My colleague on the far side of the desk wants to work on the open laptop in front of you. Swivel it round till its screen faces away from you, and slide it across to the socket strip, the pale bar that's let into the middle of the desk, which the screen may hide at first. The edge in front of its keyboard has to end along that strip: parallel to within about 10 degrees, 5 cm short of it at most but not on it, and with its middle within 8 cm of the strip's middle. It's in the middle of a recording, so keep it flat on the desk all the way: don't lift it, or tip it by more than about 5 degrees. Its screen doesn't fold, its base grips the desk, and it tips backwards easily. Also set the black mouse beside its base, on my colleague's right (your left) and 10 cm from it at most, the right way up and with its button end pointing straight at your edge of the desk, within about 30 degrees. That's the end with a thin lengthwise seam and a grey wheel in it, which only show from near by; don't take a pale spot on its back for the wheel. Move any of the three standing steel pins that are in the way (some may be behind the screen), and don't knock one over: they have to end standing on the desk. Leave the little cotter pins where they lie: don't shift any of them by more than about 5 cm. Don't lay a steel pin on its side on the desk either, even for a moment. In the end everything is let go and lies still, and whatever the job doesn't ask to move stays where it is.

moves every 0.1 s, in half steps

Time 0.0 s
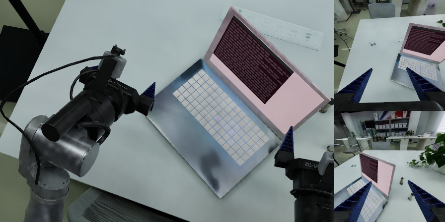C573 R579714304517525595598502482104e560707174 L479717339540556572588497453104e432713243

R500498502496492499500 L503502503492494498500
R499496506492482500500 L507504504482490498500
R503482507480466496500 L520504511464480494500e525480593
R503474505471452494500 L525506518450468493500e536464625
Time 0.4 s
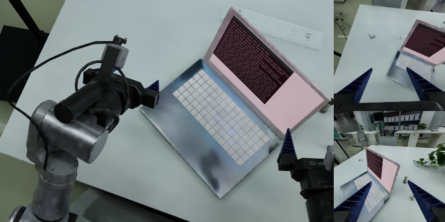C573 R577713305498536593600502501104e578698177 L481719340534569564593486466104e435710254

R512454501464446486493 L530502521446466496500
R515450497459446483493 L535504520440464493500
R515454507457456480493 L533504519442466491500
R511464517457464480500 L512514519443464500500e446382627
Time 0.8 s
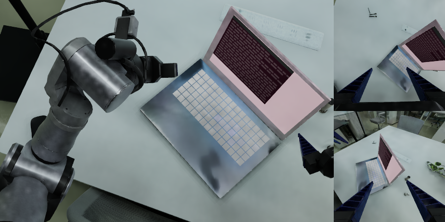C573 R577705305473563572593498537095e606671191 L488720342527588539596472497104e434696280

R502480519470476485500 L506508518459472501500e492418576
R504488519482488490500 L508504512477486501500
R498502508489494495500 L503504503490494500500
R499498506
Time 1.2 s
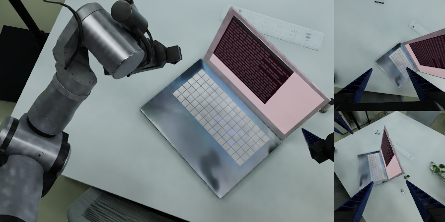C573 R578703307471573562589497545095e609664204 L489721344523593527596473511104e434686289

hold
hold
hold
R498502500496498501500 L508506502496492507500
R497502503492496500500 L514510503493486513500
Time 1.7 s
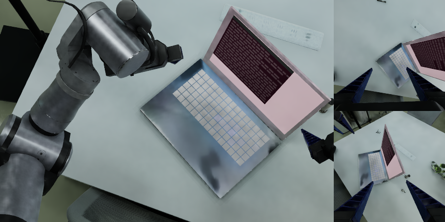C573 R578704307470574560589498546095e609663207 L490721344519595526596476516104e437684290

R497500512484492497500 L533504501488472526500
R496500518477488495500 L544500497485456540500
R494496529467486491500 L561526509494454536500
R492494535460484485500 L572558516503456523500
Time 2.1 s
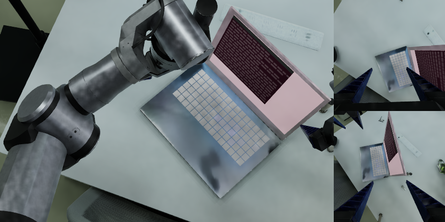C573 R577704311470586541584504554095e604660223 L501726345492597521589497545104e452671296

R487498548463484482500 L567592521508470502495e578496480
R490508557465486480500 L558600535516484485495e529522482
R491514551473490482500 L544596542521492470500
R493512543481494484500 L547584537524500458500
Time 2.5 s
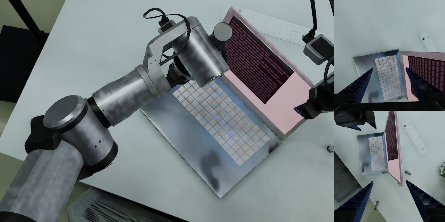C573 R574706322479596519579505561095e589651248 L514744352504594532582478553099e459675292

R496510528487496487500e444460551 L531552527520502465500
R496504518492498492500e460466532 L518524512511502478500
R507500508 L511504506506502489500
L499500504
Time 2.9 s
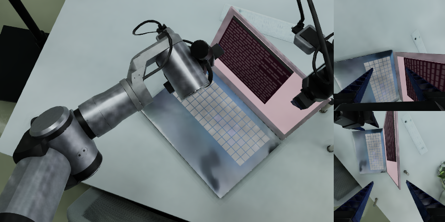C573 R574707325484598514578504562095e582646254 L518750355518590539578463550099e452683290

hold
hold
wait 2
R500514498 L503502505
R500530498 L505504505
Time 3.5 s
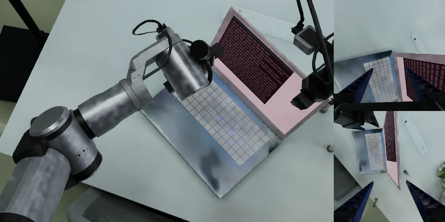C573 R574709325484598514578504562095e582648254 L518750355518590539578463550099e452683290

R501564496 L510506508502502502500
R500590498 L515506514503504505500
R495600493 L519508516503502505500
R494594490 L517510516503502505500
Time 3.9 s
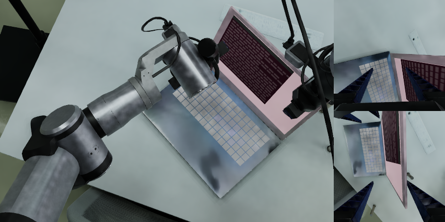C573 R574726324484598514578504562095e582655253 L521751358516590541580464548099e457680290

R492566490 L512508511
R490542490 L507504508
R491516494500502500500 L505500505504502501500
R494504490500504502500 L507496504504506501500
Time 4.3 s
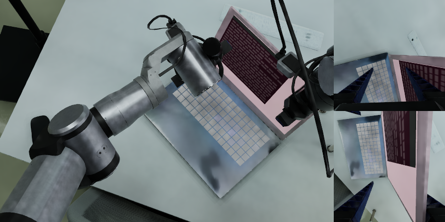C573 R572733323484598514579504561095e583660251 L522752360516589542581464547099e461679290

R497494487499508504494 L511492505505512503500
R494492482499512506494 L514486509509514504500
R488490479499512506494 L518482510511516505500
R485490476499510506500 L522478511511518505500e502482509
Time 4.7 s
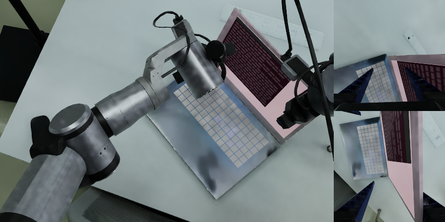C573 R572731319483597515584507554089e587660248 L524750361517588545586464537098e461678290

R485488476499510506500 L524474513513518507500e506478510
R485490476499512506500 L524474513513520507500
R482490478499512506495 L526474510513520507500
R481488475499512506495 L526476510512518509500
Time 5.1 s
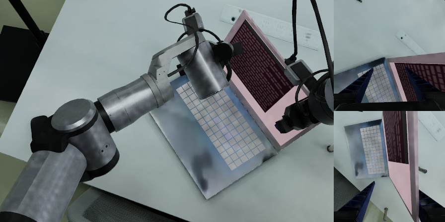C573 R570729315481597516589510545086e591661243 L528746363518585550592468522097e463675291

R481488475499512506494 L531474507512520509500
R481488475499512506500 L533472507512520509500
R479488475499514504495 L534470505514520511500
R479486475501516504500 L534470503514520511500
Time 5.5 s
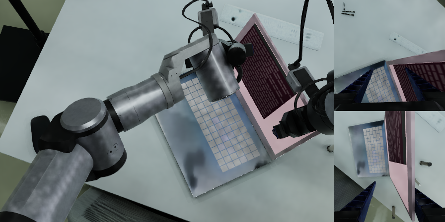C573 R567727309481597517593512535081e595662239 L533742364518582554596474507097e467672291

R479486475501516504495 L535470499512520509500
R479486475502516502500 L535470499512520509500
R477486474500516502494 L537468498510522508500
R477486474500516502495 L538468494511522506500
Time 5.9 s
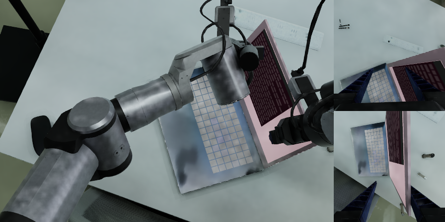C573 R564725304482597519597513522076e598662235 L538736364520579558598481492097e469670291

R477486476502518502494 L537470492509520504500
R477486476502518500500 L537470490507522504500e505480507
R475488476502518500495 L537470490505520503500e503478507
R475486476502518500500 L535470491505522503500
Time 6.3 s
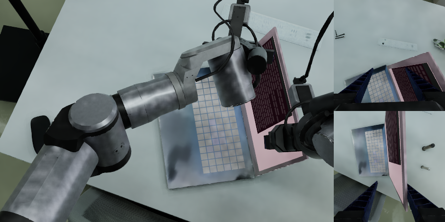C573 R561723299486596522599513507071e600661232 L544732363525577558596486478098e470667292

R474486478502516500494 L536474487504522501500
R474486480502518498495 L536474485502520498500
R472488479502518498494e505486497 L536474483500520498500
R472488479502518498500e504484499 L534474483498520500500
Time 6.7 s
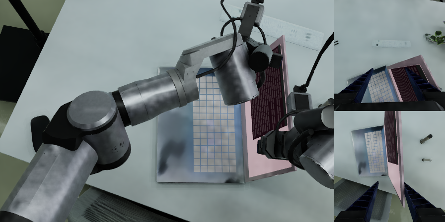C573 R557721295491596525599512492065e601660231 L549728360532578555593487464097e470665292

R470488479502518498495 L532474483498520500500
R469488481502516498500 L533474481498518500500
R467488483502516498494 L531476478498518500500
R465488484504518499495 L532474476498518500500
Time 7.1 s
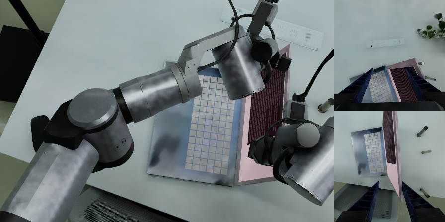C573 R552719291497596527597510477060e601659232 L553724357537579549587488453097e471662292

R463488484504518501494e495482515 L530476474498518502500
R465488482502516500500e494474519 L528474473500518502500
R467488484502514500495 L526476475503516503500
R468488489502514500500 L524476475505514505500
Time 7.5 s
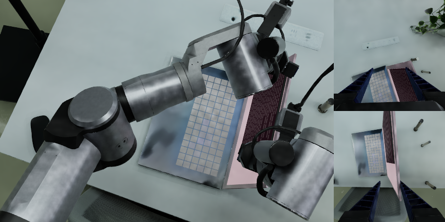C573 R547717287501596528593510464055e599656235 L557719353540580545582490444098e472660292

R475492494502510500500 L519482480505510503500e506480501
R480494498502504502500e497474512 L516488483504508501500e502484502
R490490500e503466505 L510484492504506501500
R494486501 L508476493
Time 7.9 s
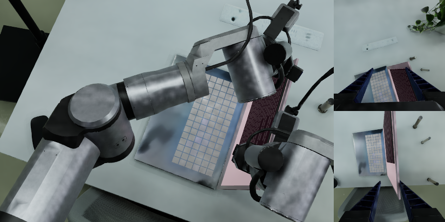C573 R544716286501596528591510461054e599652237 L559717351541579546580493441098e471657293

R502472502 L495454495500500500500
R507460504 L482436498
R543464518e522462472 L435450498495496503500
R576476529503498503500e533464450 L392476491490494506500
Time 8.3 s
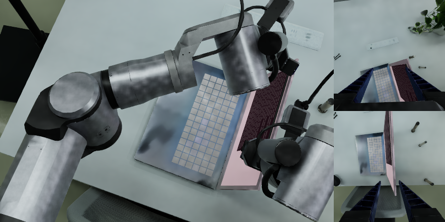C573 R549709288500596528592511463053e601648234 L549707350538581545582493443098e463654297

R591486541503500505500 L368494485488494510500
R588490546503500505500 L374494478488494508500
R579494560503502505500 L395494444488492510496
R569496570503502505500 L415496412485492511500
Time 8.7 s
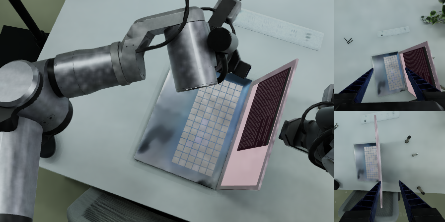C573 R566708298497595530592514464053e605645228 L524707343529587539586494450096e445654302

R556498580503500505500 L452496381485494511500e473510500
R549496586503500505500 L470498375487492512500e500510498
R537500592503500505500 L520502371488496510500
R528502596503500505500 L547502379490496508500
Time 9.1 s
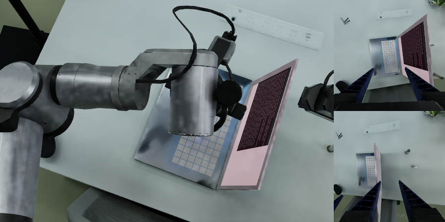C573 R575708316493595532593518467053e599647237 L522707318520593531590495457095e447654301

R506504595501500504500 L577504392492496507500
R490506592501500504500e432512575 L590504407494496507500e610468475
R481506576e435508564 L589504419494496507500e603460469
R480504561501502504500 L580504432497498505500
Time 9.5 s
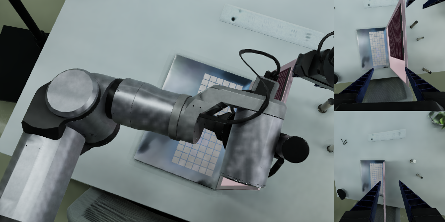C573 R573709333490594532593520468053e587649250 L539708298515595527591497459095e467650296

R487500542 L553504452
R492504525 L533502470498498502500
R499502512 L515500489e516474491
R499500504 L505500497e507474497
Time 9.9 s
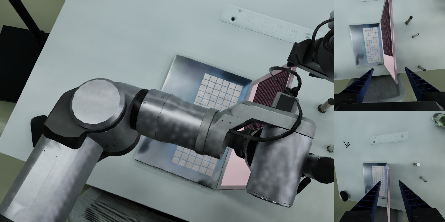C573 R571710338490594533592521468053e582648254 L546708292514596525592497460095e475648293

L498498508
hold
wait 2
R503516495500504500500 L497514497502502502500
R503530488500506500500 L491526494502506502500
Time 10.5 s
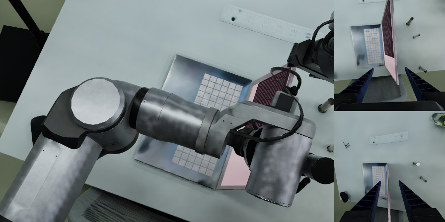C573 R572711337491594533592521466053e582649254 L545710293514595526591498459095e475648293

R494566489500506500500 L492562490500508502500
R485590495500504500500 L492588492500506502500e493526503
R478602497 L492598492e496530499
R477598503 L492590498
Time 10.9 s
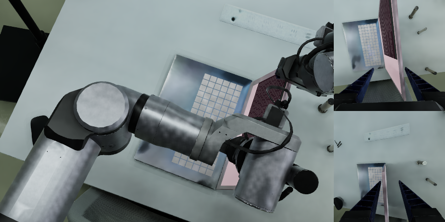C573 R569728337491594534591521464053e582657252 L544726292514596526590499456095e473653293

R489572502 L492566498
R501548496 L488544499
R505518495500504500500 L492518500500502502500
R504506491 L493504496
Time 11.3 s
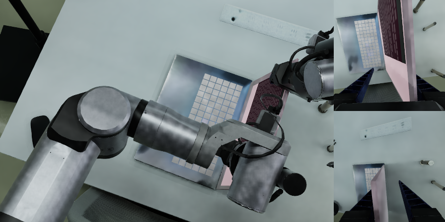C573 R568735337492594534590522462053e581661252 L542734292513596526590500456095e473657293

R511502480496508499500 L492496490499508504500
R516500473496512499500 L488494487499512504500
R521498468496512499500 L487492485499512504494
R524498464495514497500 L485490484499512506494
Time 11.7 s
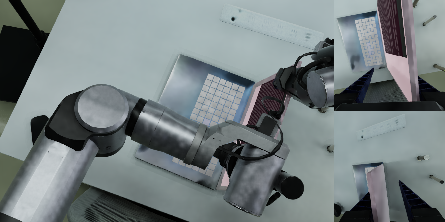C573 R570734332494594533587522455053e586661249 L540732289512596524586502449092e472656294

R525498460495516497500 L483490486501514506495
R525498460495516497500 L480492489501514506500
R525498458494516499500e524510475 L478492489501516506500
R526496457494516499500e524510473 L476492489501516506500
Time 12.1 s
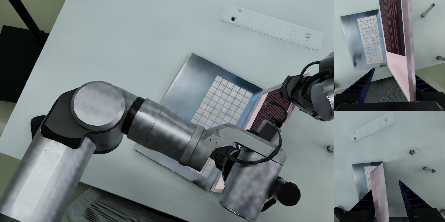C573 R573733325498595531581520445054e591662244 L537731286511597522580504440089e471655294

R524494454494520499500 L476492489501516506500
R523494452495520497500 L474490490502518509500
R519494449494520499500 L471490492502520509494e490478508
R518494447494522499500 L471490492501520506494e486478509
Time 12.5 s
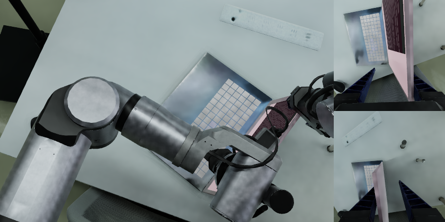C573 R576731316502596528571518433054e596661238 L532729283510597521571508430086e469652296

R514494446494522499500 L471490494501520506494
R510494447494522499500 L471490494503520507500
R508494446492522500500 L468490495503522507495
R506494446492522500500 L468490495501522506500
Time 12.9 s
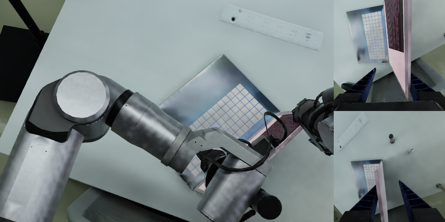C573 R577729307505597524559517421054e600660233 L527727281509598520559511420081e465649297

R501492447494522501500 L468490497501520506500
R499492447494520501500 L469490499501520506500
R495494448494520501500 L469490501501522506495
R493494449493522503500 L469490503501522504495
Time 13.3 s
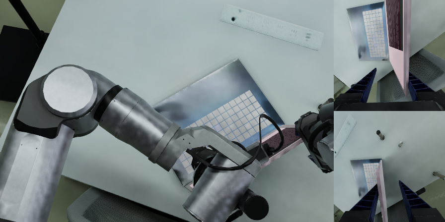C573 R575727297507598520546515412054e603659228 L521725281508598518546512412078e461647299

R488494450493522503500 L466490505501520506495
R488492450493520503500 L466492505499520506500e476480507
R486494452493520505500 L468492507499522506500e474480509
R484494453493520505500 L467490511501522506500
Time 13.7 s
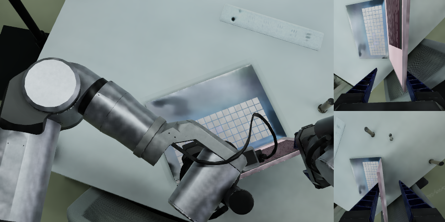C573 R572725289507598516531513406054e605659225 L514724281507599515531513406075e456644301

R481494455493520505500 L469490512501520506495
R479494456495520505500 L468490514499520506495
R476494458495520505500e509482488 L469492518499520506494
R474492458495520505500e508480490 L469492518499520506500
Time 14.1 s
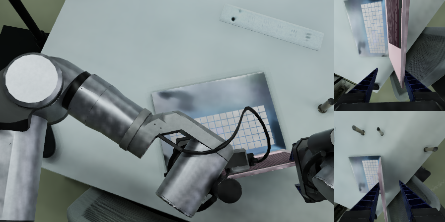C573 R567724282505599513515512402054e606657222 L508722283505599513515512402070e450642302

R472494461495520505500 L469492520501520506495
R471494463495520505500 L471492520501520506500
R469494465494520507500 L472492525499520506500
R466494466494518507500 L472492527499520506500
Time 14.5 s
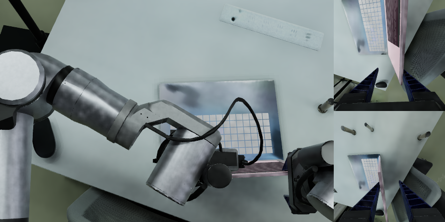C573 R561722276502599511499511401054e607656221 L502721287502599511499511401067e445641302

R466494470496518507500e502484500 L473490529501520506495
R463494471496518507500e502482502 L475490529501520506495
R463494473497520505500 L479492532501520506495
R461496473497520505500 L480492535501518506500
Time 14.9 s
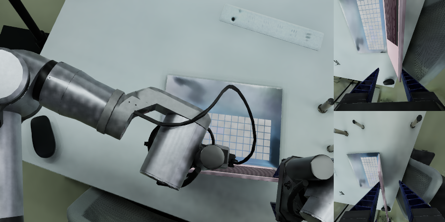C573 R554720272499600510482510402054e607654222 L497719292499599510483510402063e440639302

R460496475497518505500 L480492537501518504495
R460494479497518505500 L479490538501520504500
R457492482497518505500 L483490539501520504495
R456494484497518505500e491490525 L485492540501518504500
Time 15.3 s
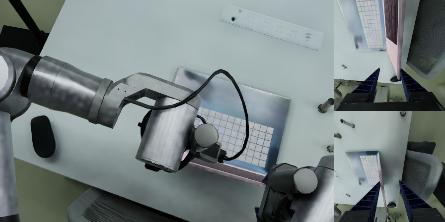C573 R546718269497599510467508406054e605655225 L493718299497599510468509406059e435638302

R458494487497518503500e488488528 L489492543502520502500
R457494489497518503500 L488492545502520500500
R459496491496518501500 L493490541502518498495
R462496494496516501500 L495490540502518498500
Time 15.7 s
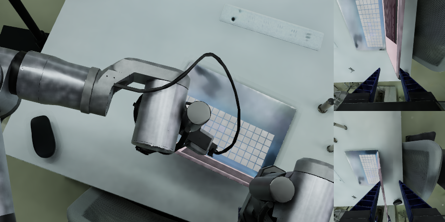C573 R539717269497600509453506412054e603654231 L491717306498599510453508412056e432637302

R473498494498510502500e489486524 L499492531502512498500
R483500494498506502500e495480515 L502494521502506498500
R493490496 L502490509
R498482500 L500484502
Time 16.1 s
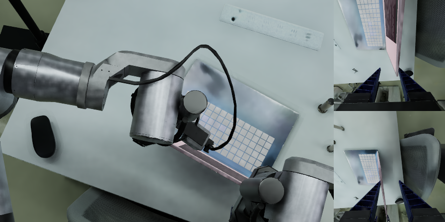C573 R536716269497600508449505414053e602651233 L490716309498599511450509414054e429636301

R500466500501486506495 L494468489
R500456500504472511495 L488456479
R494462482507458522491e535476436 L454464478501502484486
R488476461512446529493e542484409 L422476481500504471486
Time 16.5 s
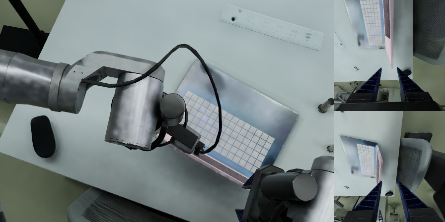C573 R535708266483598509473504404044e606647224 L484708306506599512450513414044e419632297

R492490445518442529488 L402508491500502473482
R492498441522442529492 L407530502501502476489
R499514440527444526487 L416556508503502476484
R502528445532448523491 L430572511503500476489
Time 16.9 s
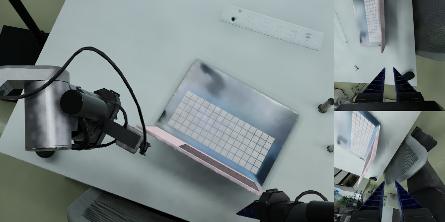C573 R534709255459590514514522404029e612643200 L467715308526595514452526416023e391630281

R507554457537452518484 L457594501501500478485
R513572470544454514489 L480604500503500476490
R521600498548460504486 L508604492503500476490
R526620522552468497491 L524602491505498479495
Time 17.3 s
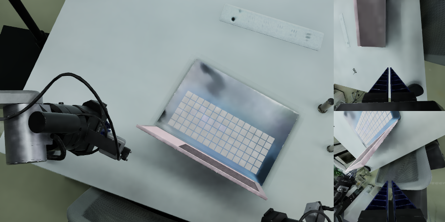C573 R537725253447580528542554427009e611643186 L466734309543588519458538417005e386636276

R522620542543480489488 L548596486507502477494
R520614558541490482494e483620486 L555590483507500477500e506606510
R517604573540496476500e470628487 L562582487508500475500e503622495
R516602577537504469500 L569576495512498474500
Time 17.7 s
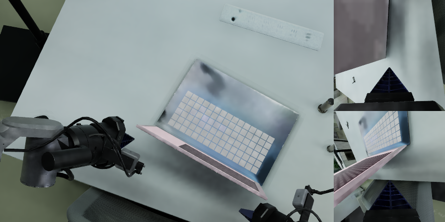C573 R541748266457576549557565450000e606667183 L479751308558578525465551422000e387656277

R512586576537508463500 L561564501514498474500
R508574567533512460500 L553552503514498474500
R504546546523514470500 L530534511512496482500
R499524522512512482500 L515520507507496487500
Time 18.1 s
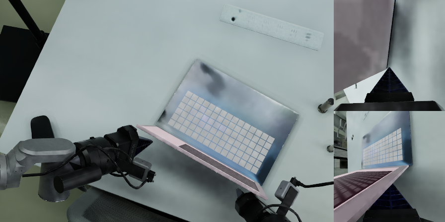C573 R543760278479572567570559459000e592689178 L489760308569565532474563427000e388676269

R502508511506506491500 L505506507504498493500
R502504502 L499504504
R504502501
hold
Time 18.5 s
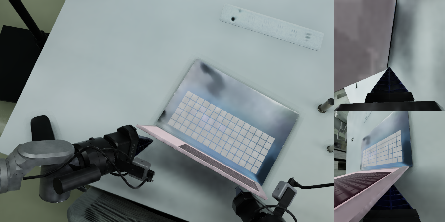C573 R543761279482571568570558458000e589692177 L489761309570563533476564427000e388678267

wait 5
R507500504 L504500501
R513500505 L508500502
R528498510500502500500 L519500508
R540500515 L528502512500502502500
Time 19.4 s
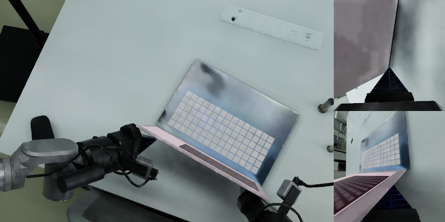C573 R546761280482571568569558457000e591690179 L491761310570563533476564427000e390679269

R543496536 L534500522
R544492559 L535498528502504500500
R542486569 L533496538
R543488565502496498500 L531496548
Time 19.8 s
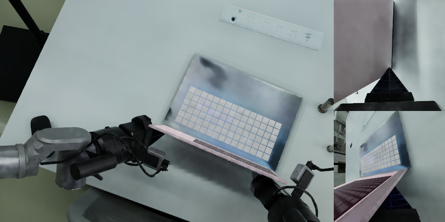C573 R554760290482571568569558457000e596687187 L498761316571563531475564427000e396680275

R544490561502490498500 L534492552502496500500
R546492561502488498500 L536490551502492500500
R546494561500488498500 L537490547500488500500
R546492563500488498500 L538488549500484500500
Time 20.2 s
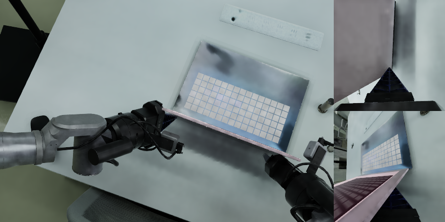C573 R562759301475571566573558464000e602680200 L505760326568564536480564425000e404681281

R545490565502488498500e511472564 L538488549502484500500
R545492565502490498500e501482560 L538486549502484498500
R538494561500492498500 L531488546502486498500
R534492559500492498500 L524490540502488500500
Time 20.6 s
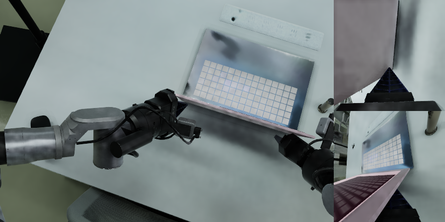C573 R569758313470571563576558471000e602676211 L512758334564563543488564424000e411684283

R522492542 L514492532500494500500
R518492531 L507492522
R505492507 L499496504
R496492491 L493498486
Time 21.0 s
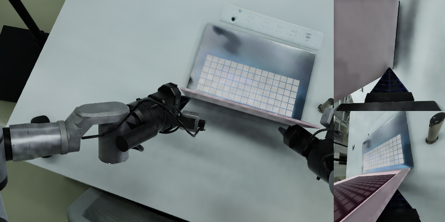C573 R571757316470571563576558471000e601677215 L513757336563563544490564424000e413684284

R496496491 L493500486
R495502493 L497500495
hold
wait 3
R500500490 L493492494492492498514
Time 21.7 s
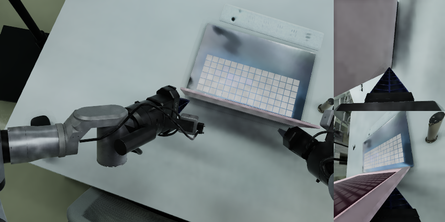C573 R571757315470571564576558471000e602676213 L512757335563564544491563423002e411684283

R500498482 L487488487485484495507
R499492459500500500514 L467474472468470489511
R499486440500498500507 L447468460454458484505
R500472436500498500523 L429456460450452483516
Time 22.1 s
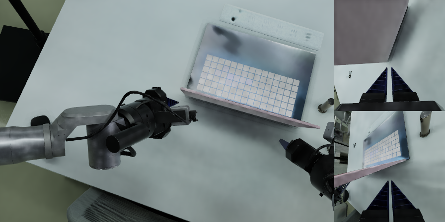C573 R571755306470571563576558471011e606672206 L503752329558570542517541410016e404680282

R502456445500500500517 L415458457446448484512
R504446456502498500535 L399458466447446488519
R503448458502498500524 L390460468449446491513
R504454462500500500531 L380466476450446493519
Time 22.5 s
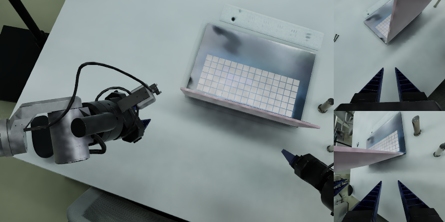C573 R573746296470571563576558471051e610662198 L482744322549581534555502416039e391667277

R501458466500498500519 L377472481452446496513e440418464
R501470478502498500516 L373480491455446500519e452420465
R501482486502500498507 L370486494454446502512
R499492494 L366494503456448505519
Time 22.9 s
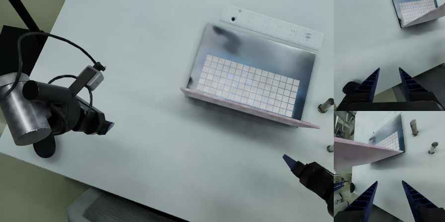C573 R573741292470571564576558471071e611656194 L456740319539590520582477448062e382651272

R500494500 L365498509457448509513
L364508515456446513520
L367514518456446515514
L374524522453446520508
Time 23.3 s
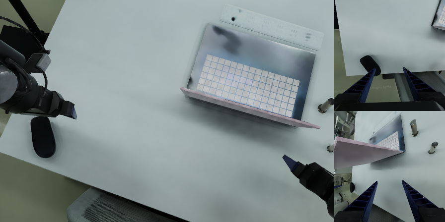C573 R573740292470571564576558472071e611655193 L429742321525597501596475491084e382648272

L381534521448446523500
L413540516450450522500
L436544513454454523500
L468534505468470517500
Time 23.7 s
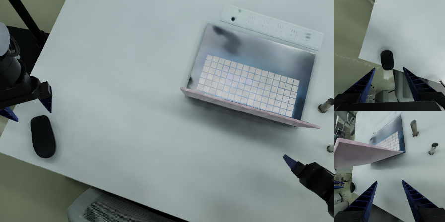C573 R573740292470571564577558472071e611655193 L413750322513595473596494528085e394661283

L487522501479480512500
L496510499490492506500
L498504500
hold
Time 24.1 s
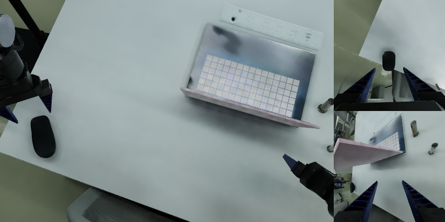C573 R573740292470571564577558472071e611655193 L412752323512594468594500534085e401665288

hold
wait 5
L503512495
L505522489
L509546477500504500500
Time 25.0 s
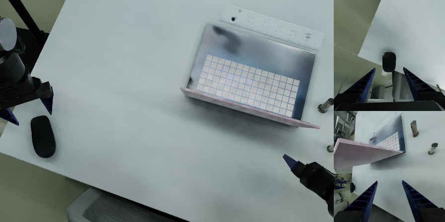C573 R573740292470571564577558472071e611655193 L412755321511594468594500533085e401666287

L510562472500508500500
L510562472
L507554477
L503538484
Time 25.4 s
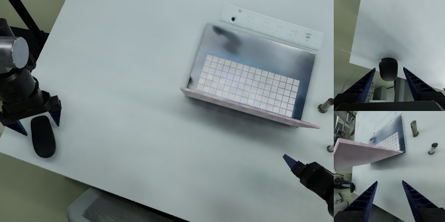C573 R573740292470571564577558472071e611655193 L414767317510594468595500530085e401671285

L501524488
L498510498500498500495
L500506498500500500495
L500502500500500500490
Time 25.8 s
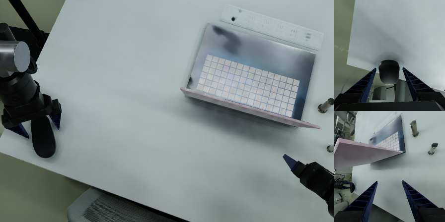C573 R573740292470571564577558472071e611655193 L414769316510594468595500530079e402673285

L502500500500500500490
L500500500500500500490
L500500500500500500490
L500500500500500500490
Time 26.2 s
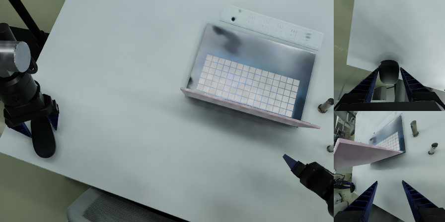C573 R573740292470571564577558472071e611655193 L414769316510594468595500530064e402673285

L500500500500500500490
L500500500500500500490
L500500500500500500490
L500500500500500500490
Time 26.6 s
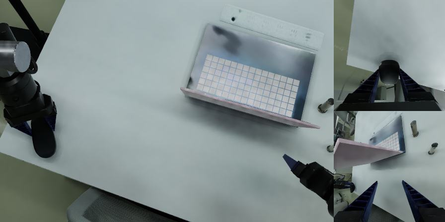C573 R573740292470571564577558472071e611655193 L414769316510594468595500530054e402673285

L500500500500500500490
L500500500500500500495
L500500500500500500495
L500500500500500500495
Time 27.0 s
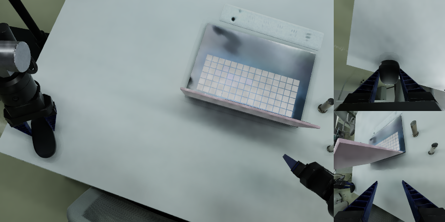C573 R573740292470571564577558472071e611655193 L414769316510594468595500530054e401672285

L500500500500500500505
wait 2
L500488500
L500476500
L512442509512508509500
L526414520523514517500
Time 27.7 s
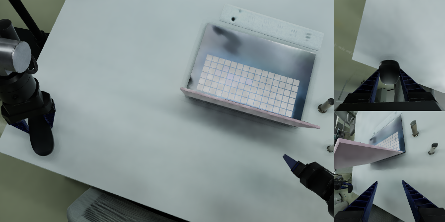C573 R573740292470571564577558472071e611655193 L415761317504596472596504529054e397667284

L564418543537526520500
L590438559544528522500
L610452567547528519500
L607460571548526517500
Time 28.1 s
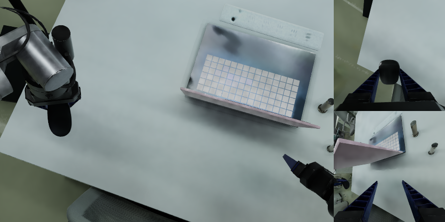C573 R573740292470571564577558472071e611655193 L431749330486599505598513515054e397661286

L612470568550526515500
L610474569552524514500e556538527
L614478568555524510500e559548519
L614482568558524507500
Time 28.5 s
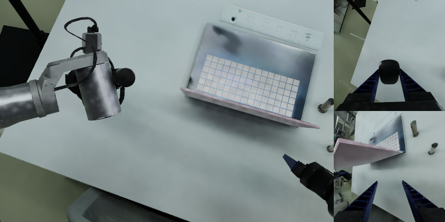C573 R573740292470571564577558472071e611655193 L453743346481586546598519506054e409668291

L613486566561524503500
L609490565562524499500
L609496565561526493500
L606500566560528489500
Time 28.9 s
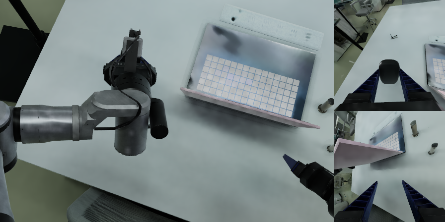C573 R573740292470571564577558472071e611655193 L477740361495556583599515496054e420678291

L602510565557532482500
L600518565556536477500e541568464
L578530554546538475500e533562460
L558544541536540477500
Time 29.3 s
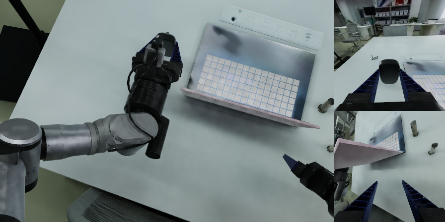C573 R573740292470571564577558472071e611655193 L499742373529518594596501471054e428690285

L523538527523530489500
L501536513511520496500
L494516507506510499500
L495508503
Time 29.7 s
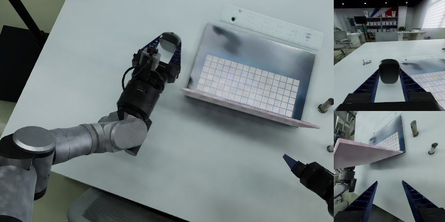C573 R573740292470571564577558472071e611655193 L500747376541509591591500459054e433693283

hold
hold
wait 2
L502502500
L500506500
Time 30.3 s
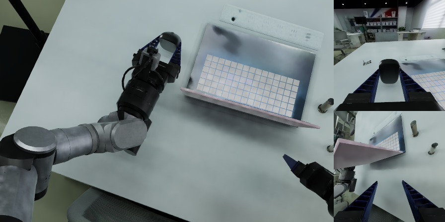C573 R573740292470571564577558472071e611655193 L500747376541508591591500459054e433693283

L500516500
L498524502
L498526498
L495524497
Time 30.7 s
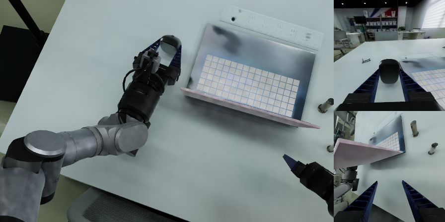C573 R573740292470571564577558472071e611655193 L501752375542508591591500458054e436695281

L489514483498498502500
L481506473
L483504468494500501500
L485506466491500502500
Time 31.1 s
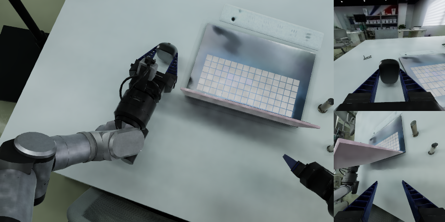C573 R573740292470571564577558472071e611655193 L498754370541512590591501459054e431695281

L485508466489500502500
L487512466487500503500
L486520468482500506500
L487528466478500507500
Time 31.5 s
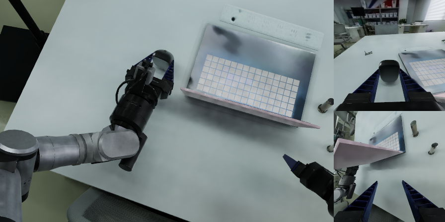C573 R573740292470571564577558472071e611655193 L495754365540521589591501459054e423693281

L487538464471500510500
L485546464466500513500
L489550467464502515500
L491556467460502516505
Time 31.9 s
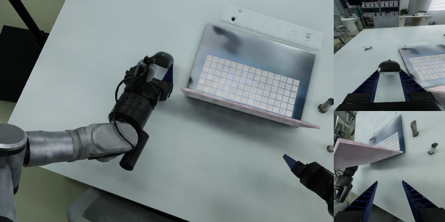C573 R573740292470571564577558472071e611655193 L494756363538535586591501460056e420689283

L500500500500500500500
L500500500500500500500
L493510496491498504500
L501492506
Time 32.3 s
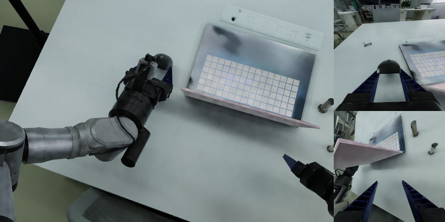C573 R573740292470571564577558472071e611655193 L494757363537539585592501460056e420688284

L503486507
L501490504
L501492504
hold
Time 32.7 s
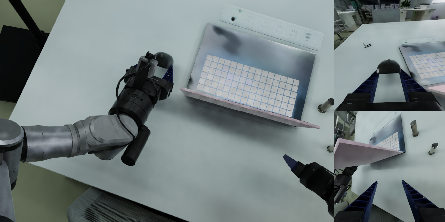C573 R573740292470571564577558472071e611655193 L494756363537539584591501459056e419687285

hold
L497498497500498500507
L495498495
L493502486
L488506479
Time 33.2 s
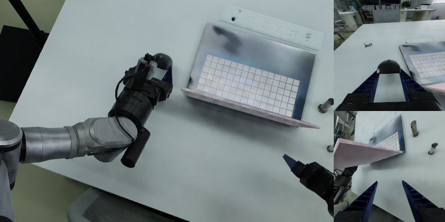C573 R573740292470571564577558472071e611655193 L493756362536538585592501460056e418687284

L488508473
L486510470
L486512472
L488514473
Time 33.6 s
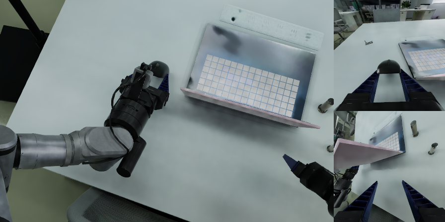C573 R573740292470571564577558472071e611655193 L491758357536538585592501460056e416688282

L487518475
L487520475
L487528475
L488534473
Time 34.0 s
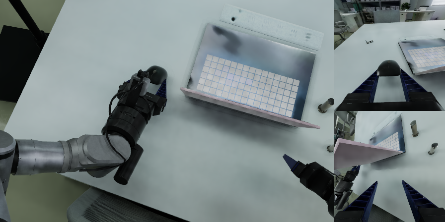C573 R573740292470571564577558472071e611655193 L490759353537537586592501460057e415690280

L489542477
L491544484
L502530509
L509522524
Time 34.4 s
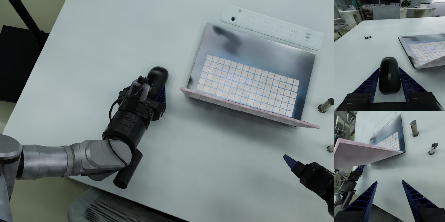C573 R573740292470571564577558472071e611655193 L490766353537538585592501460057e417692279

L512510537
L514504540
L513502536
L510504529e519510498
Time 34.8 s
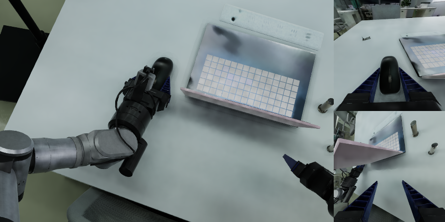C573 R573740292470571564577558472071e611655193 L493767360537539585592501460057e422693281

L504504517e511510494
L498506508
L497504503
hold
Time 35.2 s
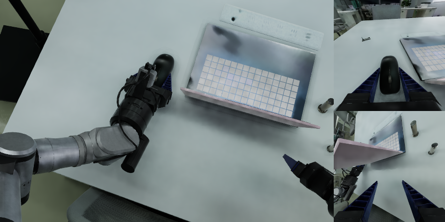C573 R573740292470571564577558472071e611655193 L493767361537538585592501460057e423694280

hold
hold
L500500500500500500523
L500500500500500500523
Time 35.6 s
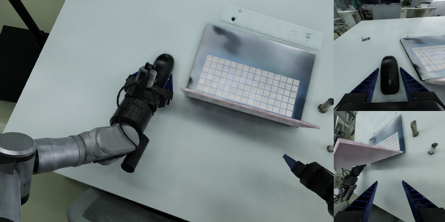C573 R573740292470571564577558472071e611655193 L493767361537538585592501460071e423694280

L497492495500500500515
L496486491
L490470479
L488456469
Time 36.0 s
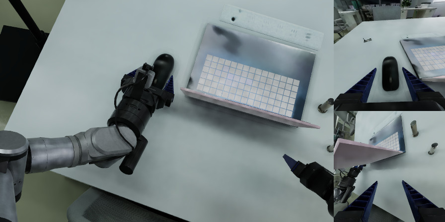C573 R573740292470571564577558472071e611655193 L491763359536538585592501460079e419691280

L479442456
L474434449
L468438450
L471444453
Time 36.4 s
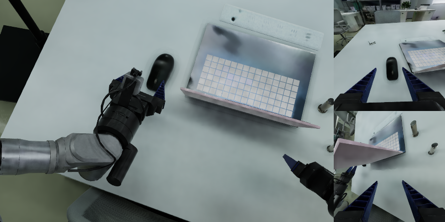C573 R573740292470571564577558472071e611655193 L485750350536538585592501460079e407685280

L477464466
L488478479
L494490489e488500489
L497496495e494504490
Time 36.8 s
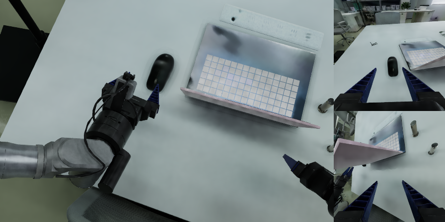C573 R573740292470571564577558472071e611655193 L483746347536538585592501460079e402682279

hold
hold
hold
hold
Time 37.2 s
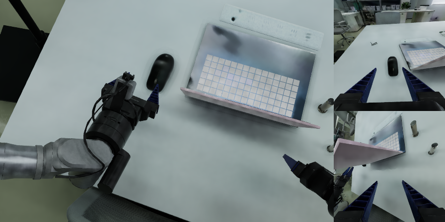C573 R573740292470571564577558472071e611655193 L483746347536539585592501460079e402682279

hold
hold
hold
hold
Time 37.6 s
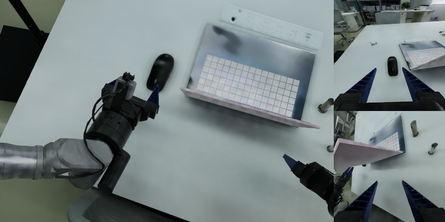C573 R573740292470571564577558472071e611655193 L483746347537539585592501460079e402682278

hold
hold
hold
hold
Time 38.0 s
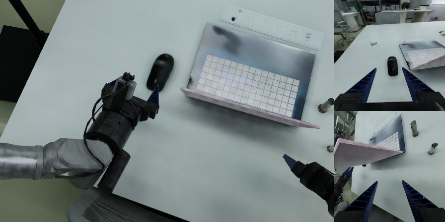C573 R573740292470571564577558472071e611655193 L483746347537539585592501460079e402682278

done
